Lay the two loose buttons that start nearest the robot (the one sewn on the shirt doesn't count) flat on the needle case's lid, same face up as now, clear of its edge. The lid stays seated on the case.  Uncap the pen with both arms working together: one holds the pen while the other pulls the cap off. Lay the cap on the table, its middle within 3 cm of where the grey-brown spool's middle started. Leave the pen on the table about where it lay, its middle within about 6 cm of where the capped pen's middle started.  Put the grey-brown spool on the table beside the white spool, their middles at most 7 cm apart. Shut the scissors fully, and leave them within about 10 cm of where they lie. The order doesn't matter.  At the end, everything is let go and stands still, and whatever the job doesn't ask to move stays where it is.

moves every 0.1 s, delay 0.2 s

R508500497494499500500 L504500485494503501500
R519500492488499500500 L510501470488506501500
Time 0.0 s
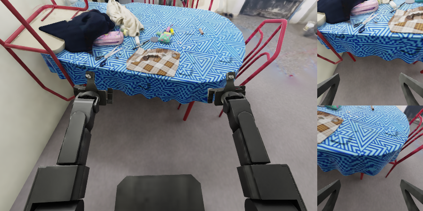C559 R572627353508552585599483501099e580603236 L432627352487552584599516505100e430603233

R520493497494500499500 L506494476494505502500
R528486500496500498493 L508494475494506502494
R526490497490499499493 L513497468489508502494
R526490498493500498500 L510495473492506501500
R528487500494500498496 L509496473492506501500
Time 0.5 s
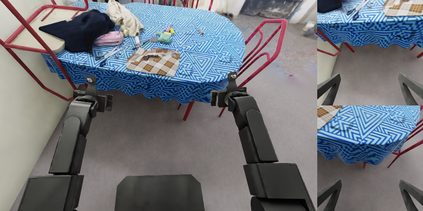C559 R574630349503568573599487508094e584602237 L434628341491566574598519495095e427602228

R525491496490499499495 L513496468489508501500
R525490499493500498500 L510494473492507502500
R528490499493501498500 L510496472492506502494
R526495494489500500500 L513496468489508502494
R526495496492500499500 L511496473492507501500
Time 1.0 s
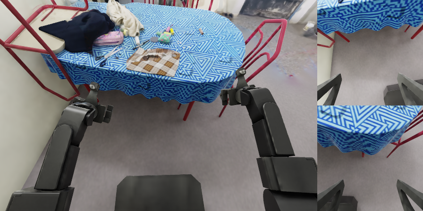C559 R582628347502579561598488513087e592598240 L438628327496579562596519482092e423601221

R530494498492501498491 L510496472492506501500
R528496494488500499491 L512497466488508501500
R525495497491500499500 L512497473492507501500
R529494497492501499500 L509496473492506502493
R527496494488500500500 L512497466488508502493
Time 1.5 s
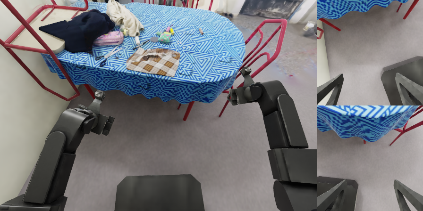C559 R590628344500590544598491518077e598595245 L443628313500589546593516468087e419599217

R527496496491500498500 L511497472492507501500
R528494498492500498492e524482509 L510497472492507501500e484491496
R526497493488500500492e526479510 L512497465488508501500e480490498
R527497494490500497495 L509497471491507502500
R524496496491500498495 L511497474492506501494
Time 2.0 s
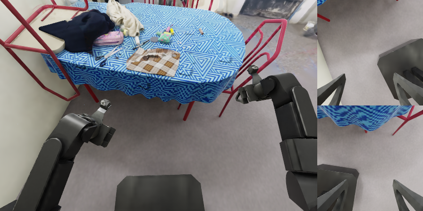C559 R597628341497596527598497521072e605589249 L447628300501596528589512456080e414596215

R518499493490498499495 L512498472490506501494e441463534
R521498495491499499500e523477510 L503497473491511505500e440458542
R519496497494501499500e525476506 L503494486496508502500
R522497496494500495500 L510496486496506500500
R514498496495499498500 L512498483495504499500
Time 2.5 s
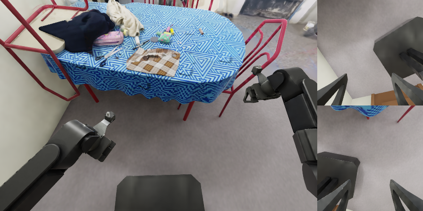C559 R604628339496599512597501523064e612583254 L449628288499599513585508447074e394583224

R510499497495499499500 L507497486496505501500
R513497497496500499500e518479505 L504496489496503500500e488485520
R514496499497501499500e521475505 L505497489496504500500e491488518
R521495496496500495500 L504497490497504500500
R514496498497500498500 L505498490497503499500
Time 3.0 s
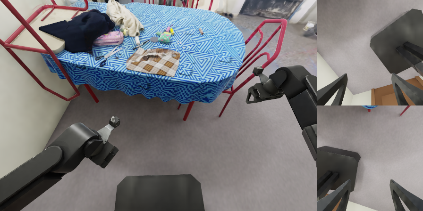C559 R607628338496600504597503524064e617576257 L452628282499600505582504443074e389578232

R508498498497500499500e512483505 L506498490497502499500e495492514
R509498498e515479505 L504497491497502500500e493489518
R515495498498499496500 L501496496499503501500
R511495499 L503497496
R506497500 L504499495
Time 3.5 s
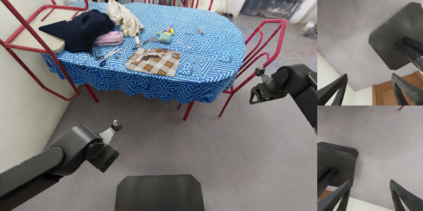C559 R610628337498600500597502525064e622570259 L453628279498600502581503441074e387574237

R505498499 L504498496
R505498499 L504498496
R506498499 L504498496
R505497500 L503499497
R503498500 L502499498
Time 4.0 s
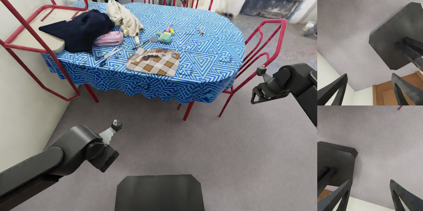C559 R611627337498600499597502525064e623568260 L453627279498600502580503440074e386574238

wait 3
B505501501
B510502501
B515503500
B518503500
B520503500
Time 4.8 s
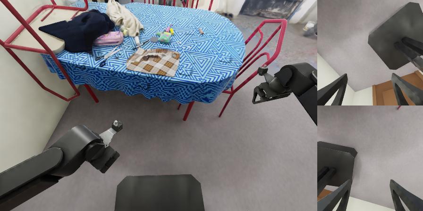C559 R612627338499600499597501524064e623568260 L454627279499600501580502440074e386574238

B520503500
B520504500
B520504500
B520504500
B520504500
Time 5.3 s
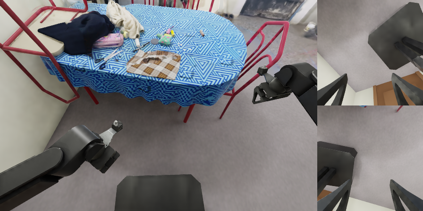C560 R613631331499600499597501523064e623571253 L454631275499600501579502439074e386578236

B520503500
B521503500
B521503500
B521504500
B520504500
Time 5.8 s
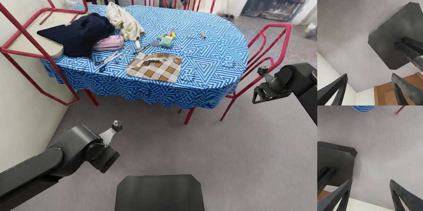C560 R617629332499600499597501524064e628570254 L458629274499600501580502439074e391576234

B520504500
B520504500
B520504500
B520504500
B520504500
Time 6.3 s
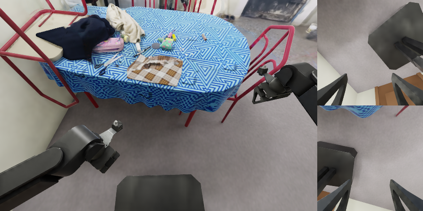C560 R612631335499600499597501525064e624572258 L455632275499600501581502441074e388579234

B520503500
B520503500
B520503500
B520504500
B520504500
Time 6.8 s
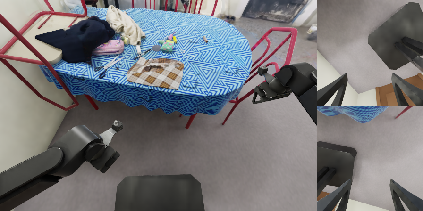C559 R612631334499600499597501525064e624571257 L454631275499600501580502440074e387578235

B521504500
B521504500
B521503500
B520503500
B520503500
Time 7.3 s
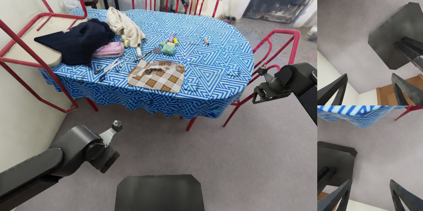C560 R615629333499600499597501524064e626570255 L457629274499600501580502440074e389576234

B520504500
B520504500
B520504500
B520504500
B520504500
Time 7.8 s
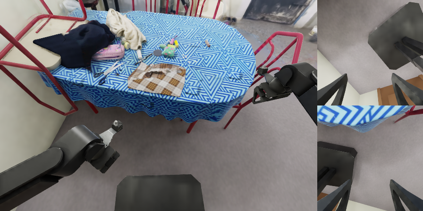C560 R613631334499600499597501524064e624572257 L455631276499600501580502440074e387578236

B520504500
B520503500
B520503500
B521503500
B521504500
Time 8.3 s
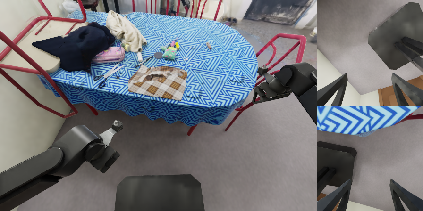C559 R615630332499600499597501523064e625570254 L456630275499600501579502439074e388577236

B521504500
B520504500
B520504500
B520503500
B520503500
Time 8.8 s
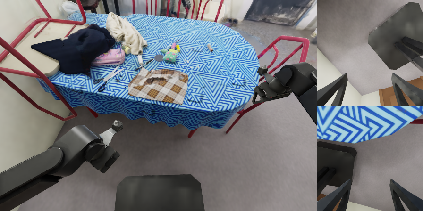C560 R617633334499600499597501524064e629574257 L459634276499600501580502440074e392580235

B520503500
B520504500
B520504500
B520504500
B520504500
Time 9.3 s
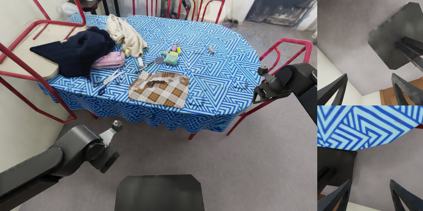C560 R615626335499600499597501524064e627567257 L457626276499600501580502440074e390573236

B520504500
B520504500
B521503500
B521503500
B521503500
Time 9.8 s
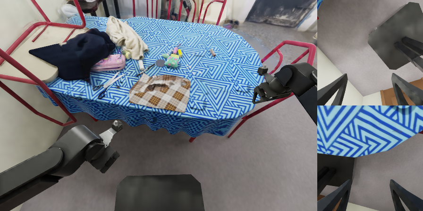C559 R617631340499600499597501525064e629571262 L459631280499600501580502441074e392578239

B520504500
B520504500
B520504500
B520504500
B520503500
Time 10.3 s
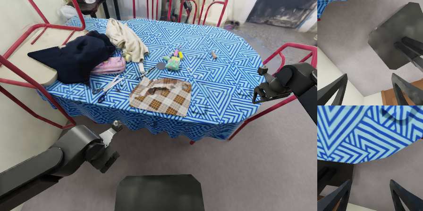C559 R614633334499600499597501524064e625573256 L456633276499600501580502440074e388580236

B520503500
B520503500
B520504500
B520504500
B521504500
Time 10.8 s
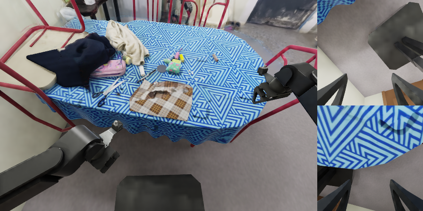C559 R613631333499600499597501525064e625571256 L455631274499600501580502440074e388578234

B521504500
B521504500
B520504500
B520503500
B520503500
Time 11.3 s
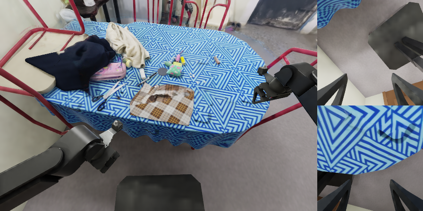C559 R615627336499600499597501524064e627568258 L457627278499600501580502440074e389574238

B520503500
B520504500
B520504500
B520504500
B520504500
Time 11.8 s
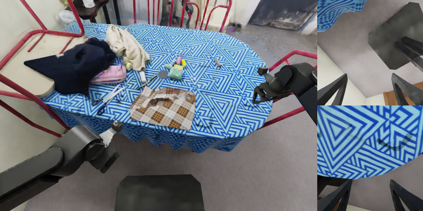C560 R616630337499600499597501525064e628571259 L458630278499600501580502440074e391577237

B520503500
B520503500
B520503500
B520504500
B521504500
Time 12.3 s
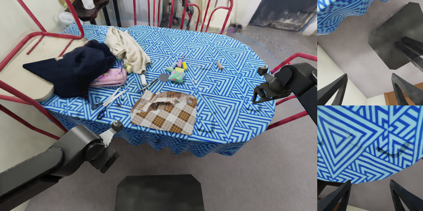C560 R615631330499600499597501523064e626572252 L457631273499600501579502439074e389578234

B521504500
B521504500
B521504500
B520503500
B520503500
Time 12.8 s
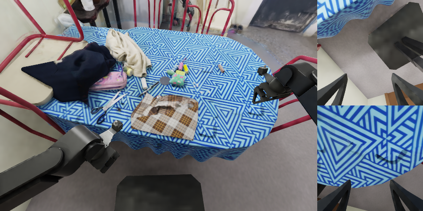C559 R616630334499600499597501525064e628571256 L458630275499600501580502440074e391577234

B520503500
B520504500
B520504500
B520504500
B520504500
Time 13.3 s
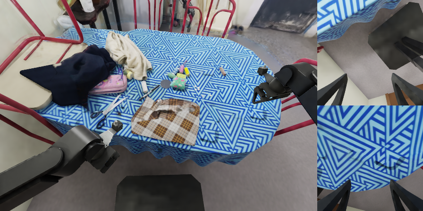C559 R619628334499600499597501524064e631569256 L461628276499600501580502440074e393575235

B520504500
B520504500
B520503500
B520503500
B520503500
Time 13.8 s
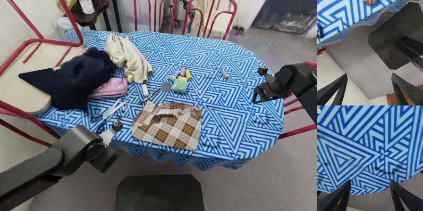C560 R614631333499600499597501524064e625572255 L455631274499600501580502440074e388578234

B520504500
B520504500
B520504500
B521504500
B521503500
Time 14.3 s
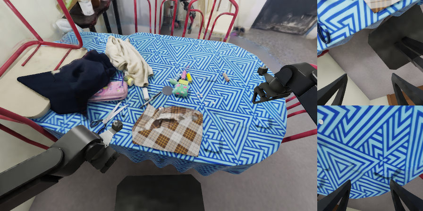C559 R610632332499600499597501524064e622573255 L452632274499600501580502440074e385579233

B521503500
B520503500
B520504500
B520504500
B520504500
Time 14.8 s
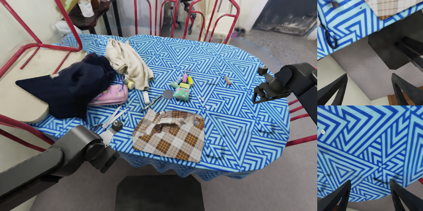C560 R615631334499600499597501525064e627571256 L458631274499600501580502441074e391578233

B520504500
B520504500
B520504500
B520503500
B520503500
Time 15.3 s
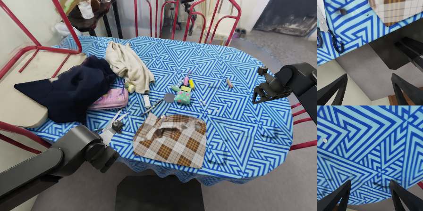C560 R615629334499600499597501525064e627570256 L457629274499600501580502440074e390576234

B520503500
B520504500
B521504500
B521504500
B521504500
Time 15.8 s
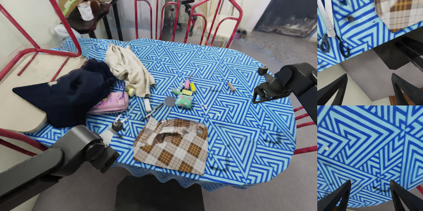C560 R614632332499600499597501524064e625573255 L455632274499600501580502440074e388579234

B520503500
B520503500
B520503500
B520504500
B520504500
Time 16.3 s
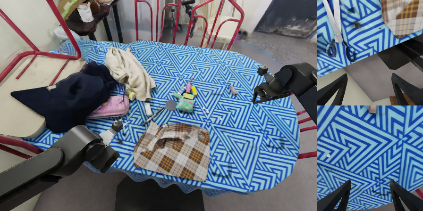C560 R614631331499600499597501524064e625572253 L455631273499600501580502440074e388578233

B520504500
B520504500
B520504500
B520504500
B520504500
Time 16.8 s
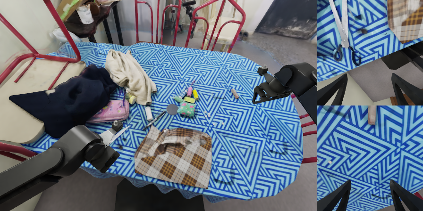C559 R613627333499600499597501522064e623568255 L454627277499600501579502438074e386574239

B521503500
B521503500
B521503500
B520504500
B520504500
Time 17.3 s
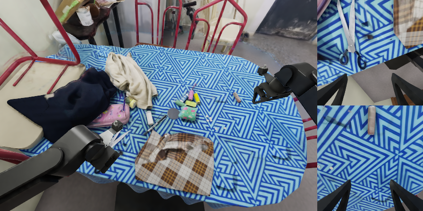C559 R615632334499600499597501524064e626573256 L456632276499600501580502440074e389579236

B520504500
B520504500
B520503500
B520503500
B520503500
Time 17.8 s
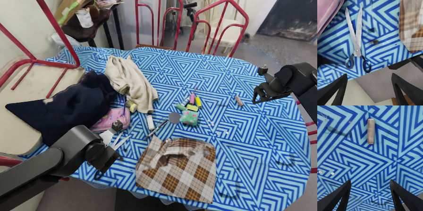C560 R609629333499600499597501524064e621569255 L451629275499600501580502439074e383576235

B520504500
B520504500
B520504500
B516503500
B511502500
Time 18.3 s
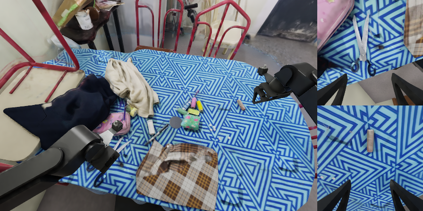C560 R615630333499600499597501524064e627571255 L457631274499600501580502440074e390577234

B506501500
hold
hold
hold
R499512505501501500490 L500515505500500500489
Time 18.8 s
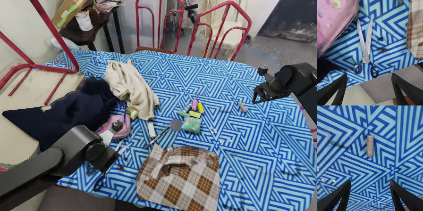C560 R614631332499600499597501524064e625572255 L456632274499600501580502440074e388579234

R497525510501502500490 L501529510500500499489
R496526508498502500495 L498530507498499501495
R487528511498501501492e489502521 L499532506498499502491e505502515
R486528514500500501492e489500521 L501531508499500501491e505501518
R489527510 L497530509499501502495
R489524508499501502500 L498526507
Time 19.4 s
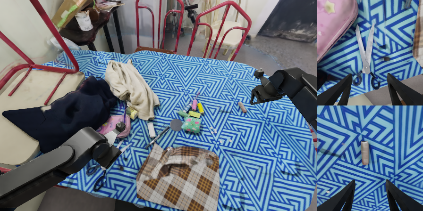C560 R615640336501600501598499521048e623573259 L457642277501600502580501440055e390580236

R489517505 L500518503
R490513505 L500515502
R491512505 L500513503e503499510
R490512505 L500513502e503499511
R488512504 L499511502
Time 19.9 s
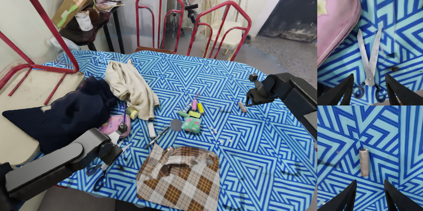C560 R615648338500600501598500520045e620573263 L456651279500600502580501440052e392581239

R489510505 L498511501
R490509505e494499510 L499511500
R489509505e494499510 L501511500
R490508504 L501510499
R492505504 L501507499e502500506
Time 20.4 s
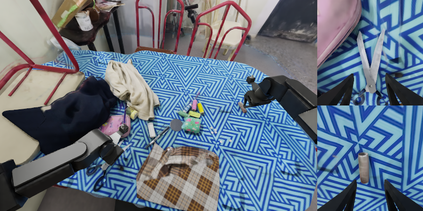C560 R615653338500600500598500520045e618573266 L456655280500600502580501440052e392581241

R490503504 L500505499e501499506
R488502506 L499503501
R488502506 L497502502
R487502505 L497502501
R487502505 L497502501
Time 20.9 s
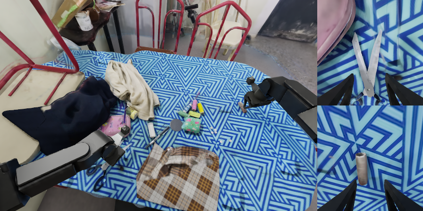C560 R616654338501600500598499519045e618573266 L457657280500600501579500439052e393582242

R490501504 L498502501
R495500503
hold
hold
hold
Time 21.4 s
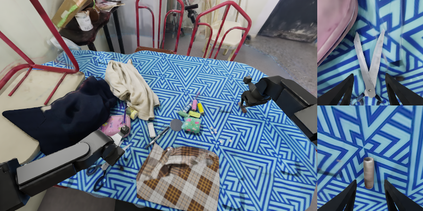C560 R612654339499600500598501521045e616574268 L456657280500600501579501439052e393582242

hold
R498508501 L501506501
R497517503 L501512502
R497518501 L501513501
R498514499 L504511500
R503507498499501499464 L503506500500500500460
R504502499499501499464 L503504499500499500460
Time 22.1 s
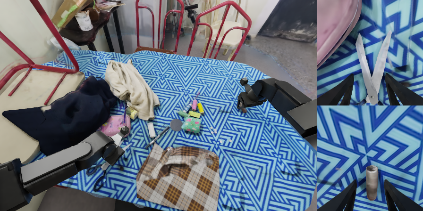C560 R611659340499600501598501521045e614574271 L455661281499600501580502440052e394582243

R501500501500500499478 L499504500500499501469
R500499501500500499493 L497504498499500501489
R499500500500499500493 L498504499499500501490
R499500500500499500493 L497504499499499501490
L497504499499499501490
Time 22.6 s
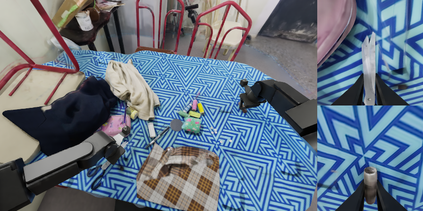C560 R612661340499600500598501520017e613575271 L457661281500600501580501440018e395583243

L497504499500500501515
L497504499500500501515
L498504498499499501513
L501503497
L501503496
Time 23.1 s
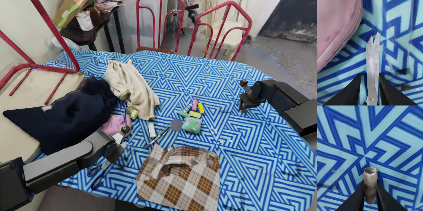C560 R611661340500600500598500520017e613575271 L456661282500600502580502440030e395583243

L501503496
L501503496
R498483500 L501490496
R496466500 L501476496
R484452500503498502490 L499458495
R487447492503499500490 L492448492502502498500
R482453490503497500490 L488451492502501498500
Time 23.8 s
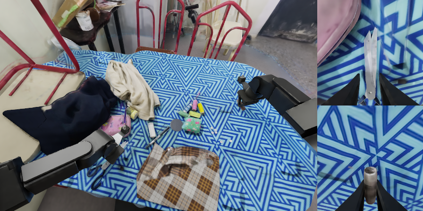C560 R606653341499600498598501521017e614575270 L456657280498600499580501440032e393581243

R475459492503496501490 L490459491502501498500
R486476495502498501490 L498475495502501497500e488483501
R500490496e510492495 L501488496e494490503
R511499494e509491496 L502495498
R515500494 L504496499
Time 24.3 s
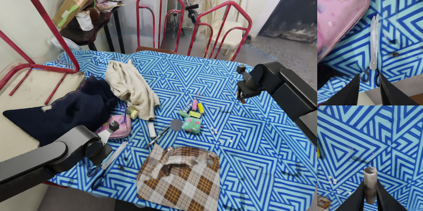C560 R595636338498600501597501525017e619574263 L450641277499600501581501441032e385572241

R510497498 L504496498
R509497498 L503496499
R508498498 L503497499
R505498499
hold
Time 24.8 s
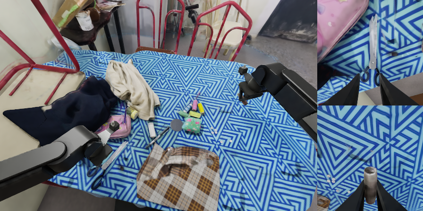C560 R598636337500600500597501524017e620573263 L451640277500600501580501440032e384571241

hold
hold
R486501496 L499499497
R471501492 L499499494
R464503491 L499499493
R459507488500497501490e495503504 L499500491
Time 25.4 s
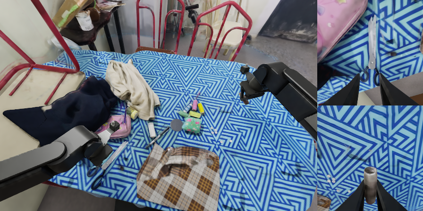C560 R598634337500600501598500521017e621573262 L451640277500600502580501440032e384571241

R452508489e493503508 L499500489e498495504
R452504488499495500490 L499500488e497493505
R457499493 L498498489
R451502492500498502490 L500497492
R448505489500497502490e486505514 L500498489
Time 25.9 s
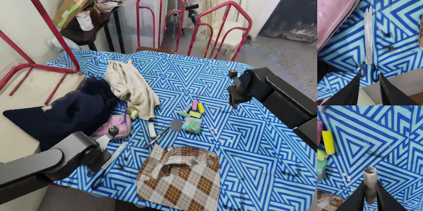C560 R583635331501600500598499521017e619574263 L451640272500600501580501440032e383569241

R449507486499497502490e488502516 L499499487
R454502488499496500490 L500499485
R455496497502498501490 L500499485e498496502
R449498496502497502490 L499499487e498495503
R449500492501497502490e479502522 L498498489
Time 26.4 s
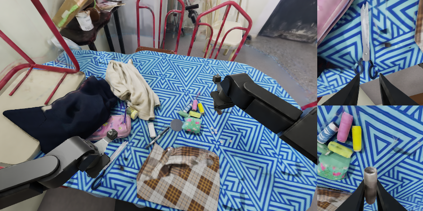C560 R565637325501600499598499520017e614577267 L451638268500600502580501440032e382568240

R451500491500497502490e480498524 L499497494
R455497493501496500490 L500498494
R452497495502498501490 L500499492
R449500490500497502490e471504522 L499500491
R451500491500497501490e471500525 L499501493
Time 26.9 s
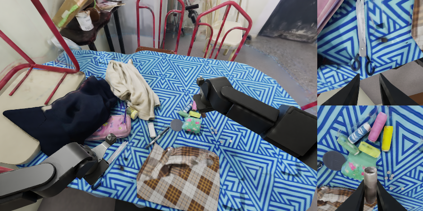C560 R547638321501600500598499520017e605579274 L451637265500600502580501440032e381567240

R455497494501496500490 L499501496e500497506
R452497495502497501490 L499501497e500497507
R451499491
R453499492e465497523 L499499502
R457500493e465493525 L500499502
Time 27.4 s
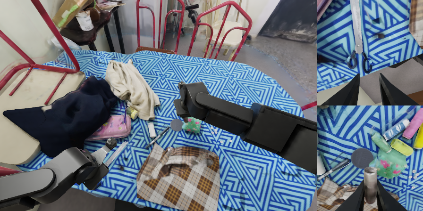C560 R528638315500600500598500521017e592581281 L451638262500600501579501439032e381566241

R459498496502498499490
R457499494
R455501491e459498516
R456501492e459494517 Le501497507
R458498495502498499490 Le501497508
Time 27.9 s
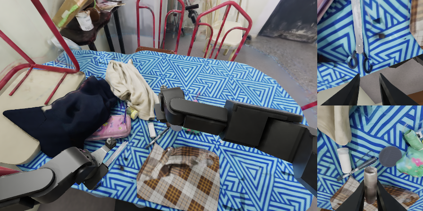C560 R509638310499600499598501520017e577581288 L451638262500600501580501440032e381566241

R457498495
R458507492 L499501497
R460513493e458500503 L499501498
R467515492e463499501
R479522494
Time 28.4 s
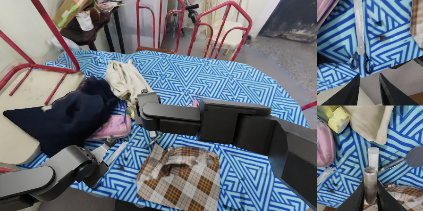C560 R491640306498600501598501520017e560581291 L451637263500600502580501440032e381565243

R488525500
R495529495
R495525494
R491517497 Le501497507
R490513498 Le501497508
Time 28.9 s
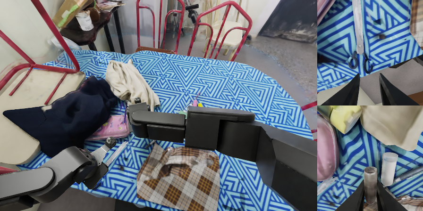C560 R486651304501600502598499522017e552584288 L451638262500600501580501440032e381565243

R492512496 L500499502
R493510495
R492506495
R491505495
R490506495
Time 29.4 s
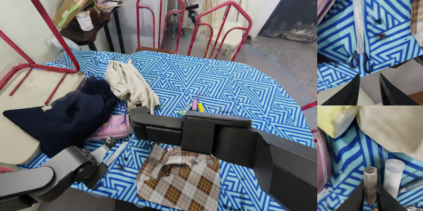C560 R486657305501600502598499521017e551587285 L451638262500600501580501440032e381564245

R491508495
R492508494
R491504495
R491501495
R490499496
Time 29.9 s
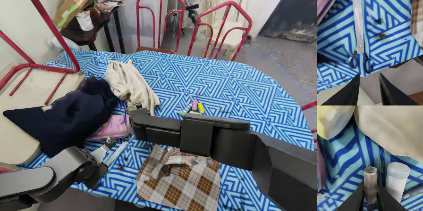C560 R486660305501600502598499521017e550588284 L451638262500600501580501440032e381564245

R490499496
R490499496
R490499496
R492499496
R497501497
hold
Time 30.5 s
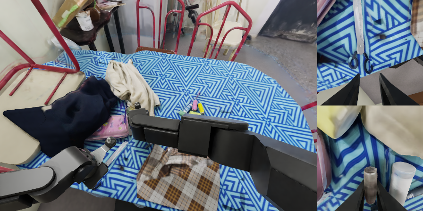C560 R484660304500600502598500522017e549588284 L451638262500600502580501440032e381564245

hold
hold
hold
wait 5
R500500500500500500514
R500500500500500500514
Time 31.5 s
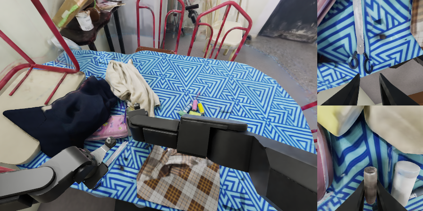C560 R484660304500600501598500521017e548589283 L451638262500600502580501440032e381564245

R500500500500500500511
hold
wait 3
R501485500
R502471500500499500500
R506461502504492504500
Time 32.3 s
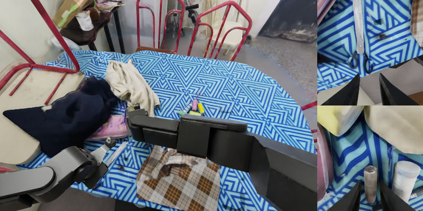C560 R484660303500600500598500520029e549588284 L451638262500600502580501440032e381564245

R516459508508488505500
R527468506507490503500
R530472503506489503500 L511502507501501499500
R529470501506486505500 L522504514503503498500
R528476504506489504500 L524505515503503497500
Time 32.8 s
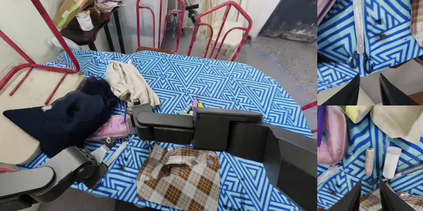C560 R486645301493600502595506532029e559584289 L451638263500600502580501440032e382565245

R535484506506491503500 L523509516503502498500
R536488504506489504500 L522511519504502499500
R541489504505491504500 L526511521504503498500
R544491505505492504500 L528511520504503497494e521515519
R542490504505490505500e553480490 L526511522504503498494
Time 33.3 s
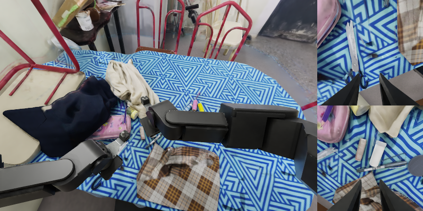C560 R498637300483598506585512551029e578580289 L464639270506600507577500436032e388572251

R542491503504491504500e549479489 L525511521503503499500
R544492504504492502505 L527511520503502498500
R542489505505491504505 L527512520504503498500
R541489506505492504500 L526511520504503498500
R545489508505493503500 L523514519504502498500
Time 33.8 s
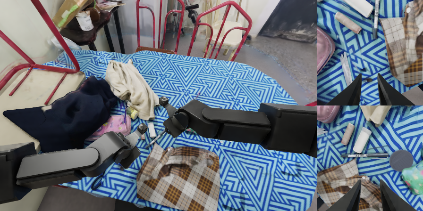C560 R515635300472596507572517567032e601573284 L478642280513598514573500431026e398578259

R541489508506493503500 L519515518503502499500
R538489508505494502500 L515516515502501500500
R530491507504496501500 L511512513502501500500
R524492508504497501500 L505513507
R523493508503497500500 L500514504
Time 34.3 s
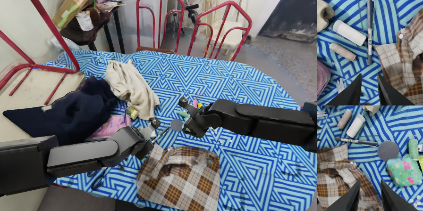C560 R530633300463593507560519578033e618563277 L490646288519596519569501428026e407583264

R524494509503498499500 L499514503e504506495
R522495510503499499500e513489490 L500513501
R520496508e511491490 L500512500
R519497507503500499500 L499511501
R520501501 L499510502
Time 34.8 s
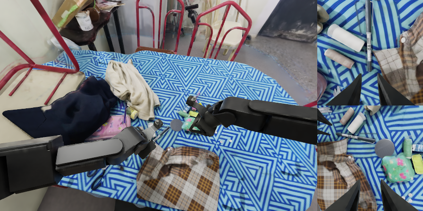C560 R535630302458591507553519582033e623558274 L491650289519596519568501427026e409584264

R521501502501500498500 L500510502
R518501502 L500509501
R515501503 L499507500
R512500503 L499506499
R510499502 L499505500
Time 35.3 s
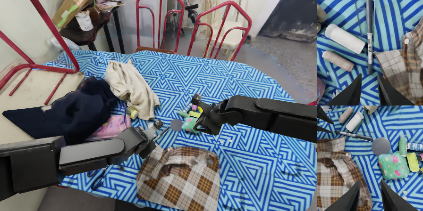C560 R539630302457590507551518584033e626556272 L491652290519596519568501427026e410585264

R510500502 L499505500
R508499502 L499505500
R504499502 L500503500
R502499501
hold
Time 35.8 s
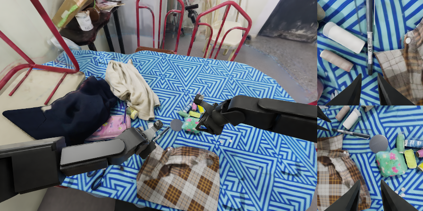C560 R541630302458591507552517583033e627555271 L491653289518597518569501427026e410585264

hold
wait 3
L499506500
L498511501
L497512500
L497510500
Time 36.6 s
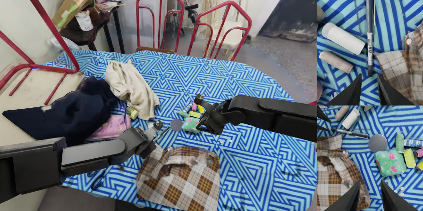C560 R541630303459591508553517583033e627555271 L491654290518596519569501427026e410586263

L499509499
L500509499
L500507498
L500506499
L500507498
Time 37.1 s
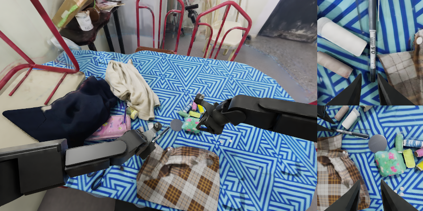C560 R541630303459591508553517583033e627555271 L490659290518596520569502427026e411587263

L500506498
L500504497
L500502497
L500501497
L500501497
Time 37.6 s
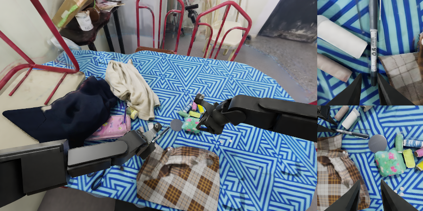C560 R541630303459591508553517583033e627555271 L490661291518596520569502427026e412587262

L500501497
L500501497
L500501497
L500501497
L500501497
L500501497
L503501495499499500493
L507502493499499500493
L506502493499500499494
L504501495
L500501496
L500501496
L500501496
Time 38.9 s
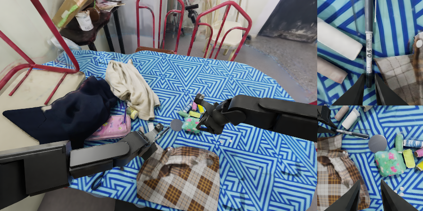C560 R541630303459591508553517583033e627555271 L492661290518596520570501428017e413588262

L500501496500500500495
L500501497500500500495
L499501497
L499501498
L499501498
L499501498
L499501498
L499501498
L499501498
L499501498
L499501499
L499501498500500501488
L498501499500500501488
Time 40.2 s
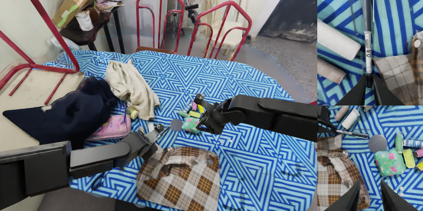C560 R541630303459591508553517583033e627555271 L492661289519596519570501428012e413589262

L499501499500501500492
L499501499500501500492
L499501500500500501492
L500498499
L499495499
R494501497502493503500 L499488500
R488502495505487507500 L501481500
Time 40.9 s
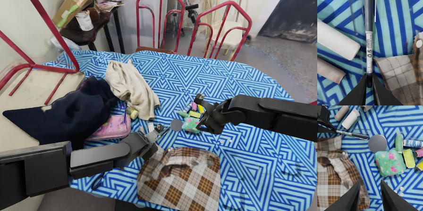C560 R541630303459591508553517583033e627555271 L492661289518596520570501428010e413588262

R489505495505486507500 L501470502501502498492
R490509494504485506500 L503460505502504498492
R487508494504485506500 L503462508503511497492
R486508495504485506500 L504469508503517497492
R481507494504484507500 L498476505502518499492
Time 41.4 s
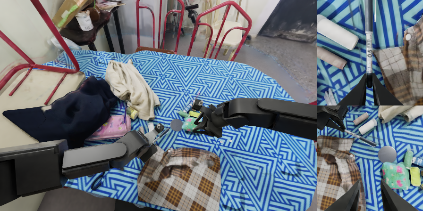C560 R536630300446584504529514595033e626555272 L492653287517597516566501425010e410586263

R479506494504484508500 L499477506502518499492
R480506494504484508500 L500476505501519498492
R481507494504484507500 L500476505502519498492e491481512
R480508495505484507500 L498477506502517499492e491482510
R480508495504485507500e484513510 L499477505502515499492
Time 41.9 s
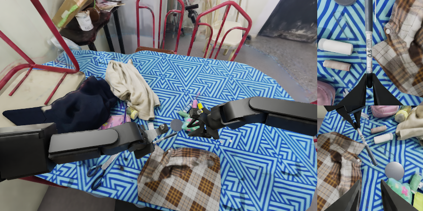C560 R530631296435576494498506600033e623556276 L492644286523597509537500407010e406577271

R480511495502491504500e484516507 L501481510503509498492
R480511498500497503500 L501487509502503499492
R481511493499498502500 L500493502
R484512493 L501494502
R487511492 L501494502
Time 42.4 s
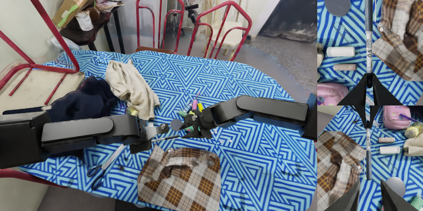C560 R523634295431571487480499598033e618559280 L491639287525597506520501402010e404572274

R488511493 L501494501
R488511492 L501495501
R487511493 L501496502
R487511492 L500497503
R489509492 L500498502
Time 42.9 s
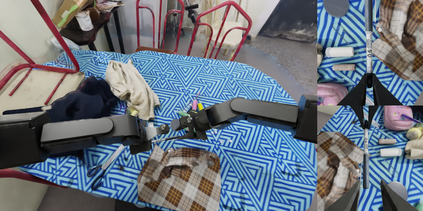C560 R520637295431571487480498598033e615562280 L492638287525597506520500402010e404571274

R492507492
R493506492
R493506492
R493506492
R493506492
R494504494
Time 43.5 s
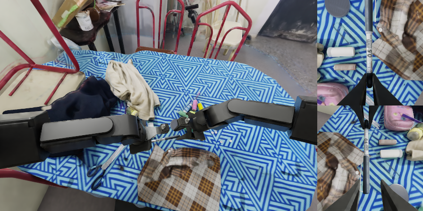C560 R519638295431571487480499598033e614563281 L492638287525597506520501402010e404571274

R498502497
R499501499
hold
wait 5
R500500499500500501467
R500500500500500501467
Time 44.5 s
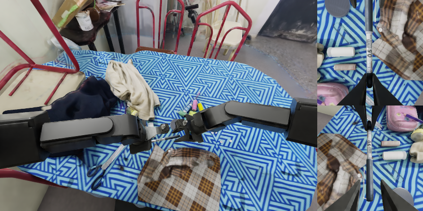C560 R517639293431571486480500598033e613565281 L492638287525597506520501402010e404571274

R501501500500500500481
R501500501500500500492
R501500501500500500492
R501500501500501500492
R503500502 L500499500
R505500502 L499499500
R511500503 L498500499
R517500504 L497500499
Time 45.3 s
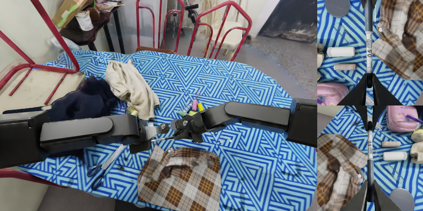C560 R517639293430570485480500598009e613565281 L492638287525597506520501402010e404571274

R520500505 L495500499
R525501506 L494501500
R526502508501501497492 L493502500
R521500507501502497492 L495502500
R514498507 L498501500
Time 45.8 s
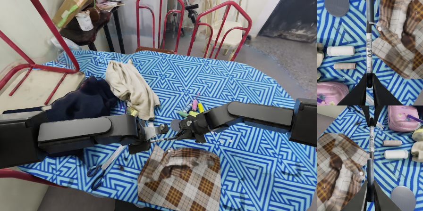C560 R521639293429569484479501598009e614564280 L490638287525597506519501402010e403571274

R513496506 L498501500
R515496507 L497501499
R516496508 L497501499
R514496508 L497501499
R511496508
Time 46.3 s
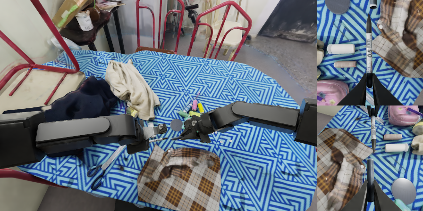C560 R525640293430570484479501598009e616563279 L490638287525597506520501402010e402570274

R509496507
R508496507
R509496507
R507497505
R503498502
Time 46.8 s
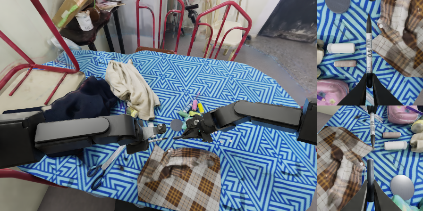C560 R527640294430570485480501598009e617562278 L489638287525597506520501402010e402570274

hold
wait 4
R513500507500507501492 L501505502500494500492
R526501514500514501492 L503511505500488500492
R527503510499512499492 L504511501500491499492
R525504507498512500492 L505513503500490500492
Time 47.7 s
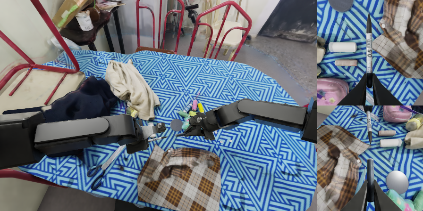C560 R530639298429570490485499599009e619560277 L489639288524597508525501403010e402571273

R524503511498516501492 L505515508500485500492
R524504509498514500492 L506514505500489500492
R530505510499514499492 L504515502499490500492
R529505513499516500492 L504515506500487500492
R525505509498513500492 L504513504500490500492
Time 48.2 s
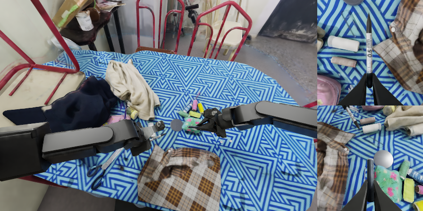C560 R543639304429570506507499600009e627556270 L489644289523596512543501410010e404576269

R529506510498514500492 L504516501499497500492
R530504514499517501492 L503518504
R526505509499513499492 L501517505
R529506508498514499492e508501484 L502518501
R530505513499517501492e507502483 L502520500
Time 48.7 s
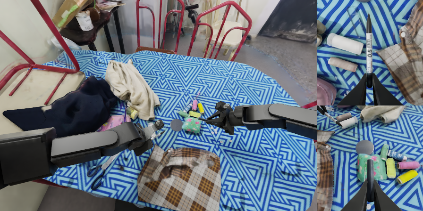C560 R555639312432570522530499595009e631554265 L490649291523596515552501414010e406580267

R527506510499513500492 L502518499
R531506509498514499492 L501518499
R532504514499517500492 L502518498
R527505508499513500492 L501516497e507509494
R530507508498514499492 L501515497e506509494
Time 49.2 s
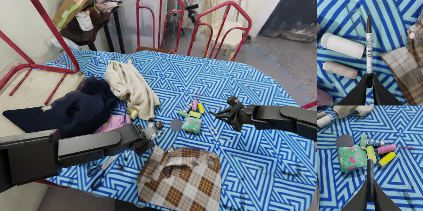C560 R566639319438570537551500586009e634553260 L490655292523596516552501415010e408582266

R532505512498517500492 L502513499
R527505509499513500492 L502509503
R531506509499513499492 L502506503
R534507511498517500492 L502504501
R529505509499513499492 L503503501
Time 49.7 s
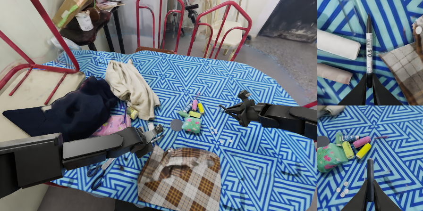C560 R579640326448570550569500572009e636552257 L490660291522596514552501414010e409584265

R530506508499513499492 L503503501
R534506511499517500492 L503503501
R528507507498514500492e500507491 L502502501
R528510507498514500492e498510493 L500501500500499501514
R530514509499517501492 L500501501500499501511
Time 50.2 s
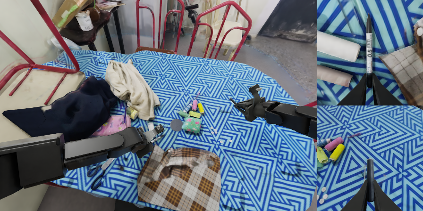C560 R592640333462570561585500553009e636552256 L490661291522596515552501415010e410584265

R521514506499512500492 L501500499500500500509
R512522504499504501492
R510531504499501503492
R517533505498502501492
R521533504498502499492 L500489500
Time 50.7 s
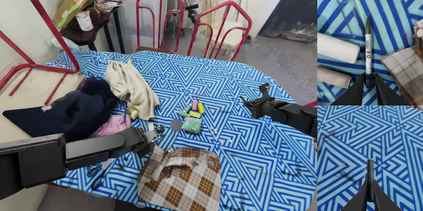C560 R605644337472569566592500539009e636555255 L491661291522596515552501415019e410585265

R520533506 L499477500
R511532504 L500466499
R503528501498502499492 L495461498
R497515500499501500516 L487461497
R495508501499501501516 L483462494
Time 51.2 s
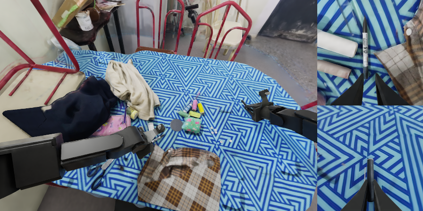C560 R614657339473570566593500538009e630562260 L490654289520597513552501415019e408583264

R493504501500500501514 L484467492
R493489495 L485468492
R493475489 L485467491
R484474479495494499500 L490476495
R486488470489491493500 L496487499
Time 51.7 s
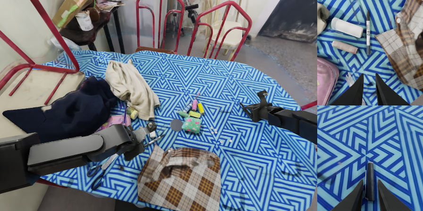C560 R613656339474570566593499537023e629562260 L482641285521597514552501415019e398577262

R473497468487488493500e509489488 L501493502
R464502467487486494500e505494491 L503493502
R467502467488488494500 L502495502e499501497
R474499467488489492500 L500498500e499502496
R475500466487488492500
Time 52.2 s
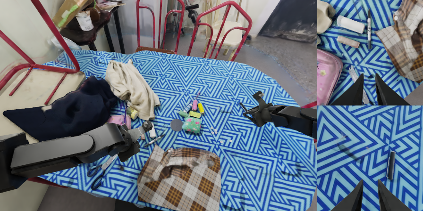C560 R606651327476585548585494553023e636554254 L480636284521597515552502415019e395574260

R471500467487487493500 L500502495
R471497472488487492500 L500501497
R472495473488488492500 L500501498
R473497471488488493500
R473498472489488493500
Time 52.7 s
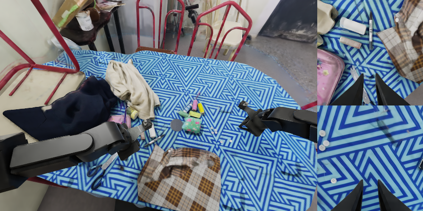C560 R597651310486597522571494570023e637551254 L480636285522596515553502415019e395574260

R478499483493492497500
R479503487494492498500
R481507486492492496500
R476509487493492497500
R477511493496495500500
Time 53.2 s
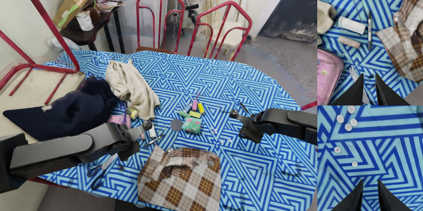C560 R593650300499600505560497580023e636551256 L480636284522596515553501415019e395574260

R483512497499498502500
R489512498
R493513496
R492514495
R491514494e494514498
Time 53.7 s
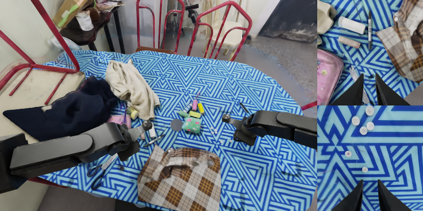C560 R588653298500600502555498583023e634555259 L480636284522596515553502415019e395574260

R490515492e494515498
R491514491
R492508497
R493506497
R492506497
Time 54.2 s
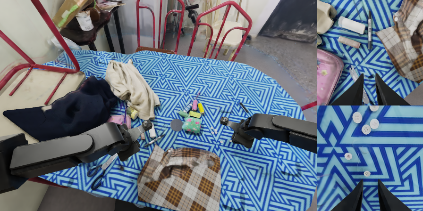C560 R588657297501600501555499584023e633557259 L480636284522596515553502415019e395574260

R491506497
R491506497
R493504497
R498502499
hold
hold
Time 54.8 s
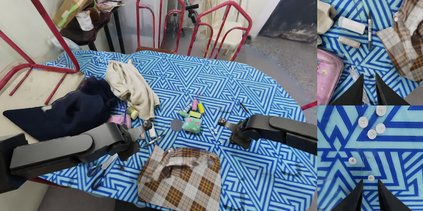C560 R586658296500600500555500584023e632559259 L480636284522596515553502415019e395574260

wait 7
R500502500
R500505502
R500504501
R500503500
R501502499
R501503499
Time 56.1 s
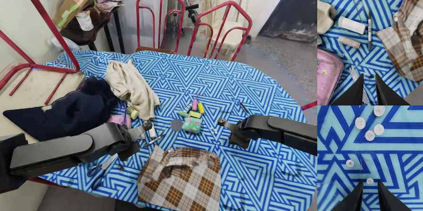C560 R586660296500600500555500583023e631560259 L480636284522596515553502415019e395574260

R500504499
R500504499
R500504498
R500500500
hold
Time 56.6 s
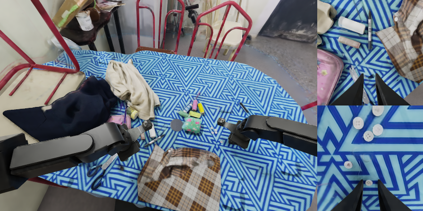C560 R586661297500600500555500583024e631560259 L480636284522596515553502415019e395574260

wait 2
R499501500
R499502500
R500501501500500500477
R500501501500500500477
R501501501501501500489
R501501501501501500492
R501501500500501500492
R501501500500500499492
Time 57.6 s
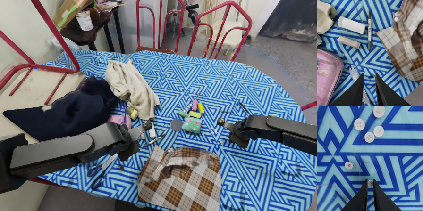C560 R586661297499600500555500584009e631560259 L480636284522596515553502415019e395574260

R500485500
R497469501500499500492
R479468502501497502492
R474474509503498500492
R466482510503498501492
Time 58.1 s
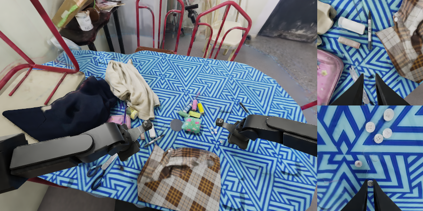C560 R583657295500600498554502584009e631560260 L480636284522596515553502415019e395574260

R457487508502497503492
R452490509502496503492
R455491510502497502492
R472492507502498502492e489512506
R472492507502497502492e489512505
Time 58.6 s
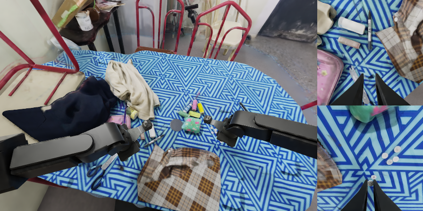C560 R568653296501600499553501585009e626565263 L480636284522596515553502415019e395574260

R470493506
R457496502500497502492
R468496500500497502492
R474495503
R475496504501498499492
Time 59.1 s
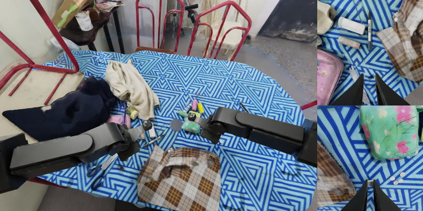C560 R552651298499600499551501586009e618572267 L480636284522596515553502415019e395574260

R467496504501497501492
R470495505501497501492
R489496506
R495497510e495493515
R495497511e494492517
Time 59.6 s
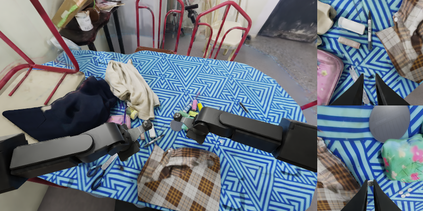C560 R539650298498600499549501587009e610578271 L480636284522596515553502415019e395574260

R491495512
R490496509
R494498506
R496498507
R495496508501499500492e495491514
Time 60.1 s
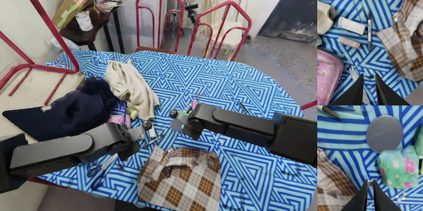C560 R536650301499600501549500587009e606577276 L480636284522596515553502415019e395574260

R494496508e495490516
R497496508
R499497504
hold
R501498501
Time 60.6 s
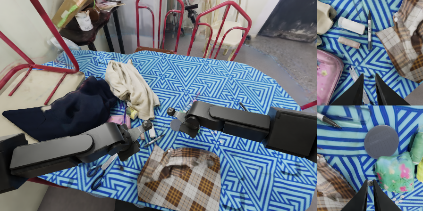C560 R534650304499600501548499587009e604575279 L480636284522596515553502415019e395574260

R501498501
R501498501
R501497502
R501497502
hold
hold
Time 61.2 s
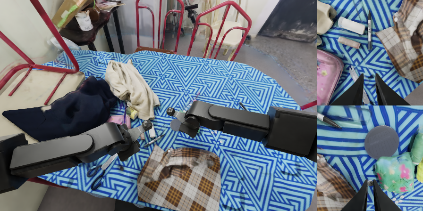C560 R534649304499600501548499588009e604575280 L480636284522596515553502415019e395574260

hold
R492500509499499500492
R483500517
R475500528
R471501528499499499492
R478509523e471498521
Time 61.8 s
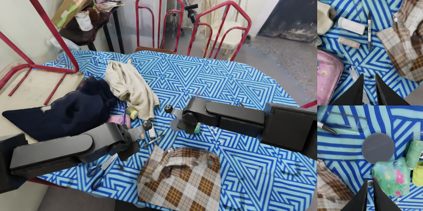C560 R530649308499600500547500588009e600574283 L480636284522596515553502415019e395574260

R486515519e476498516
R498521508
R501522501
R500519498
R499516496
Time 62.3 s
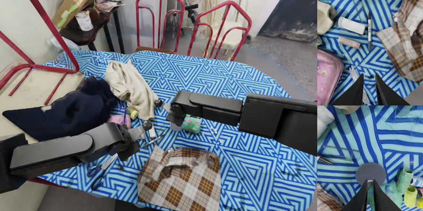C560 R522653316500600500547500588009e589574290 L480636284522596515553502415019e395574260

R498512494
R498509493
R498507494
R497506494
R497506493499499500514
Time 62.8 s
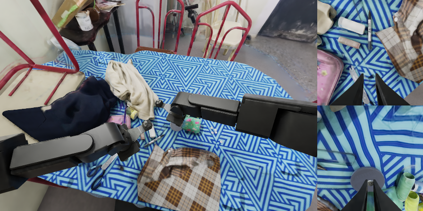C560 R523657318500600500548500588009e588575290 L480636284522596515553502415019e395574260

R497505494499500500512
R499503498500500500510
hold
hold
hold
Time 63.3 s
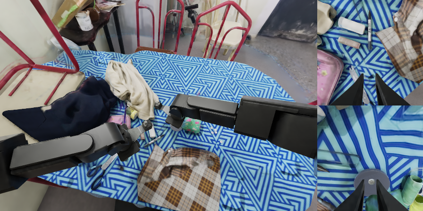C560 R522658316500600499547500588019e587576289 L480636284522596515553502415019e395574260

R501483499
R502467497
R508468488
R524477485502502502500
R536486480501504500500
R523492485e525490492
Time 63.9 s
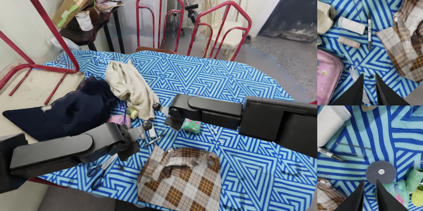C560 R522651311500600499546501589019e591575288 L480636284522596515553502415019e395574260

R520496482e522490492
R526496481
R537495479501502500500
R530499484
R528501484498501499505
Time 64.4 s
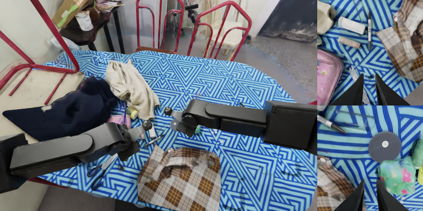C560 R533649303499600500548501587019e603572284 L480636284522596515553502415019e395574260

R532500490500501500505
R544499490
R537501491499503498500
R532500493
R532499493
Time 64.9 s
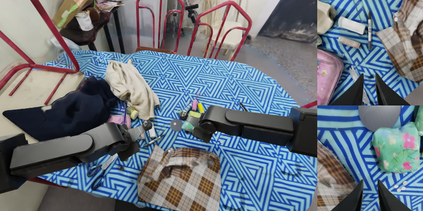C560 R548650298500600500551500586023e614567277 L480636284522596515553502415019e395574260

R544500492500503499500
R539500495499504498500
R531501494499503499500
R529502496
R536503495499503499500
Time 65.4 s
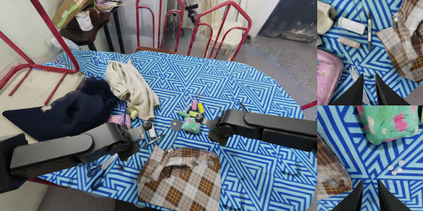C560 R561651296500600500552500586023e623562271 L480636284522596515552502415019e395574260

R538503497499504497500
R527501498500503498500
R516504498
R513507498
R514509499
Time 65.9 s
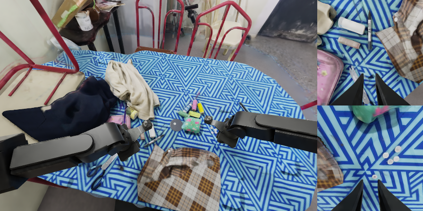C560 R570652295499600500553501585023e627558268 L480636284522596515553502415019e395574260

R512508499
R510508498
R509508497
R509508497
R507506498
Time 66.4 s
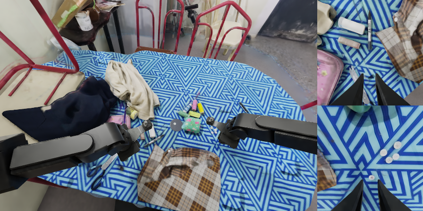C560 R573656296499600500554500584023e627559267 L480636284522596515553502415019e395574260

R505503499
R502501498
R501500498
R501500498
hold
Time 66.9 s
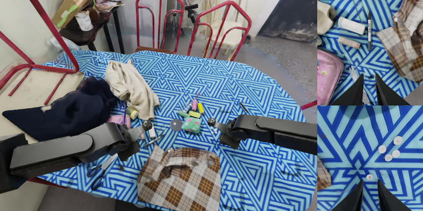C560 R575658295500600500554500584023e627559267 L480636284522596515553502415019e395574260

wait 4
R501503500
R500505501
R500505500
R499504501
R496503501
R497504501
R497504501
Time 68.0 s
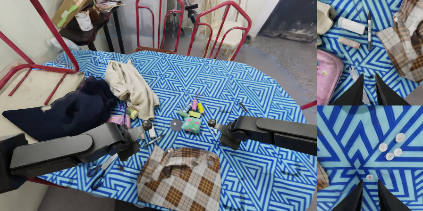C560 R576659295500600500554500584023e627560267 L480636284522596515553502415019e395574260

R497505501
R497505501
R496505501
R497505501
R500500500
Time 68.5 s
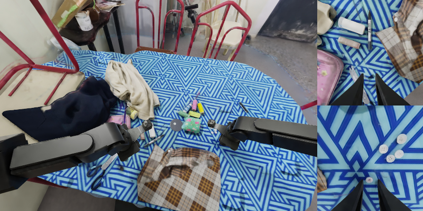C560 R576661295500600500554500584023e627560267 L480636284522596515553502415019e395574260

hold
R500499500
R501498500
R501497500
R500498501
R498499501
hold
R500499501500500500477
R501499501500500500477
R501499501500500500490
R500499501500500500492
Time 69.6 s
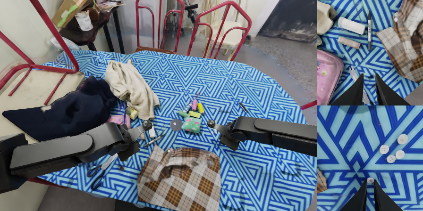C560 R576661295500600500554500584010e627560267 L480636284522596515553502415019e395574260

R500499501500500500492
R500499501500501500492
R498483502500500500492
R495467502501498500492
R480468506502498502492
R471477512502499501492
R461485512502498502492
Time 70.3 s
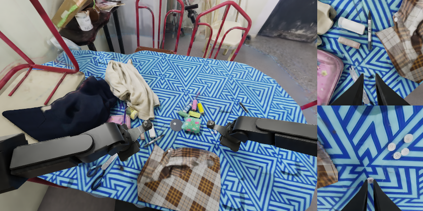C560 R574656293501600498552501585009e627560267 L480636284522596515553502415019e395574260

R449489513502497504492
R449490513502497504492
R453492514502497503492
R469493512502498502492e485513508
R469493512503499502492e484514508
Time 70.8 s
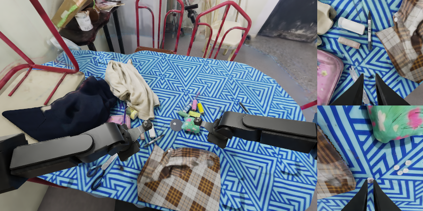C560 R559652294502600497550501586009e621564272 L480636284522596515553502415019e395574260

R469495511502500501492
R463498505
R466498506
R484499507
R490499510501500500492
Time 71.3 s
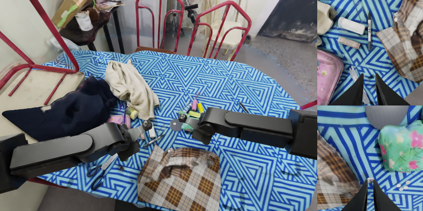C560 R544650297500600499548501588009e613569277 L480636284522596515553502415019e395574260

R491498513
R487497515
R487495515502499501492
R489496513e491495513
R491496512e491494513
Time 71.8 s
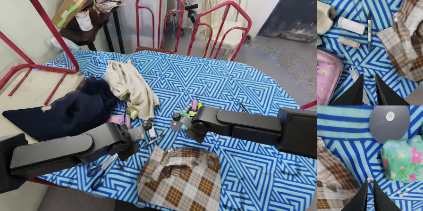C560 R539650299501600499547501588009e608571279 L480636284522596515553502415019e395574260

R491496512
R490497509
R491498507
R493498507
R496498506
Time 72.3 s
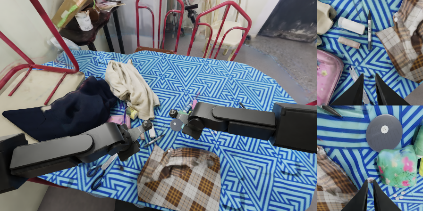C560 R536649302500600500547500588009e606570282 L480636284522596515553502415019e395574260

R497498505
R497497505
R497497504
R497498504
R498499501
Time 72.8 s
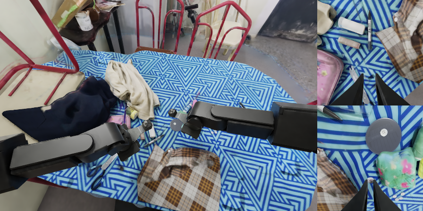C560 R536649303500600500547500588009e605571283 L480636284522596515553502415019e395574260

hold
hold
hold
R492500512
R484501522
R479506529
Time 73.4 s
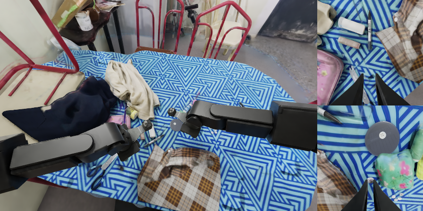C560 R535649304500600500547500588009e603571284 L480636284522596515553502415019e395574260

R481511527
R493518516
R501522508
R504520501
R503518497
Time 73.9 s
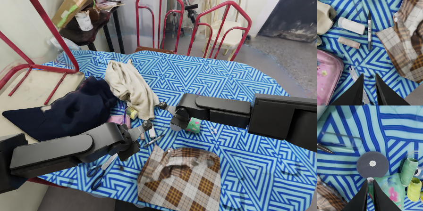C560 R526653313499600500547500588009e594572289 L480636284522596515553502415019e395574260

R500512493
R500509492
R500506493
R500506493
R500506493499499500514
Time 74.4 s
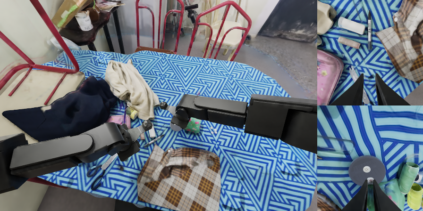C560 R527657315500600501548499588009e592573289 L480636284522596515553502415019e395574260

R500506493499499500512
R500504494499499500511
R500502497
hold
hold
R500482499
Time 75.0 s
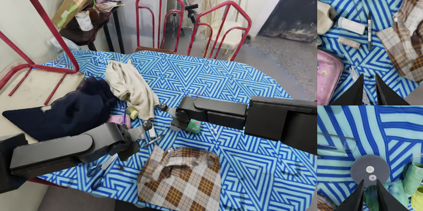C560 R527658314500600500547500588020e593573289 L480636284522596515553502415019e395574260

R500465499
R505447496
R518437498
R534443491503502501500
R538453479502501502500
R531469478e537471489
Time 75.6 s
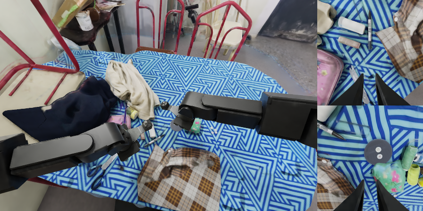C560 R530642308502600498546501589020e600568288 L480636284522596515553502415019e395574260

R520479488e523474496
R513485495
R509487497
R513490497
R513491498e509482502
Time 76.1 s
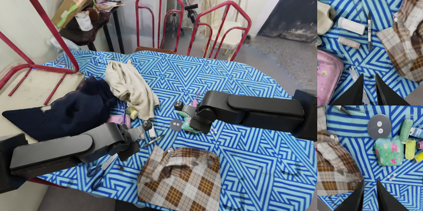C560 R540632301500600499546501589020e612560285 L480636284522596515553502415019e395574260

R512491498e508481504
R513489500
R512490499
R510493499
R508494501
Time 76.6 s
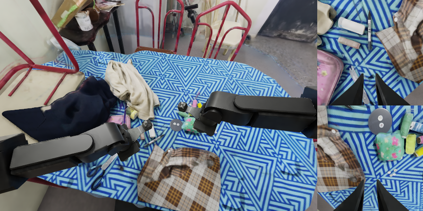C560 R542630298500600499546501589020e615556285 L480636284522596515553502415019e395574260

R506495502
R507495502
R507495502
R507495503e504490501
R505495503e502491502
R502496504
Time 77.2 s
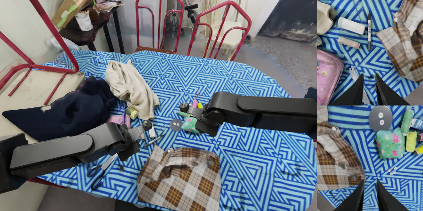C560 R544630298500600499546501589020e616555284 L480636284522596515553502415019e395574260

R501499500
hold
hold
hold
hold
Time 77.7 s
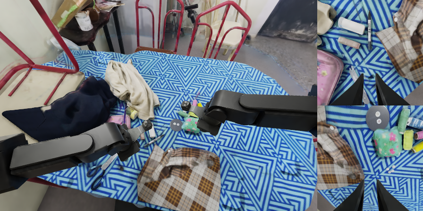C560 R545629299500600499546500589020e616553285 L480636284522596515553502415019e395574260

hold
hold
hold
hold
hold
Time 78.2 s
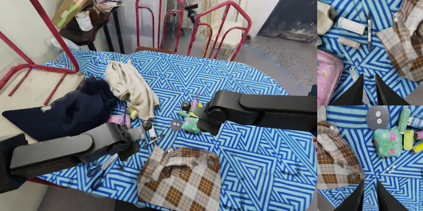C560 R545629299500600499546501589020e617553285 L480636284522596515553502415019e395574260

hold
hold
hold
hold
hold
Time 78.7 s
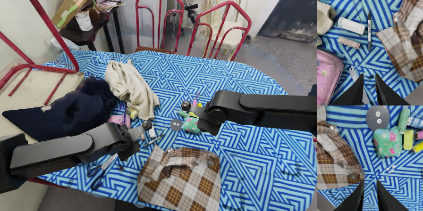C560 R545629299500600499546501589020e617553285 L480636284522596515553502415019e395574260

hold
hold
hold
hold
hold
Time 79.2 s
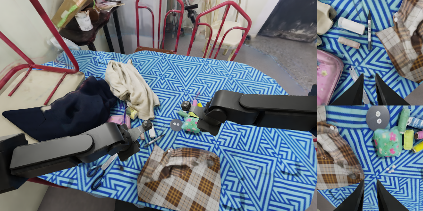C560 R545629299500600499546501589020e616553285 L480636284522596515553502415019e395574260

done
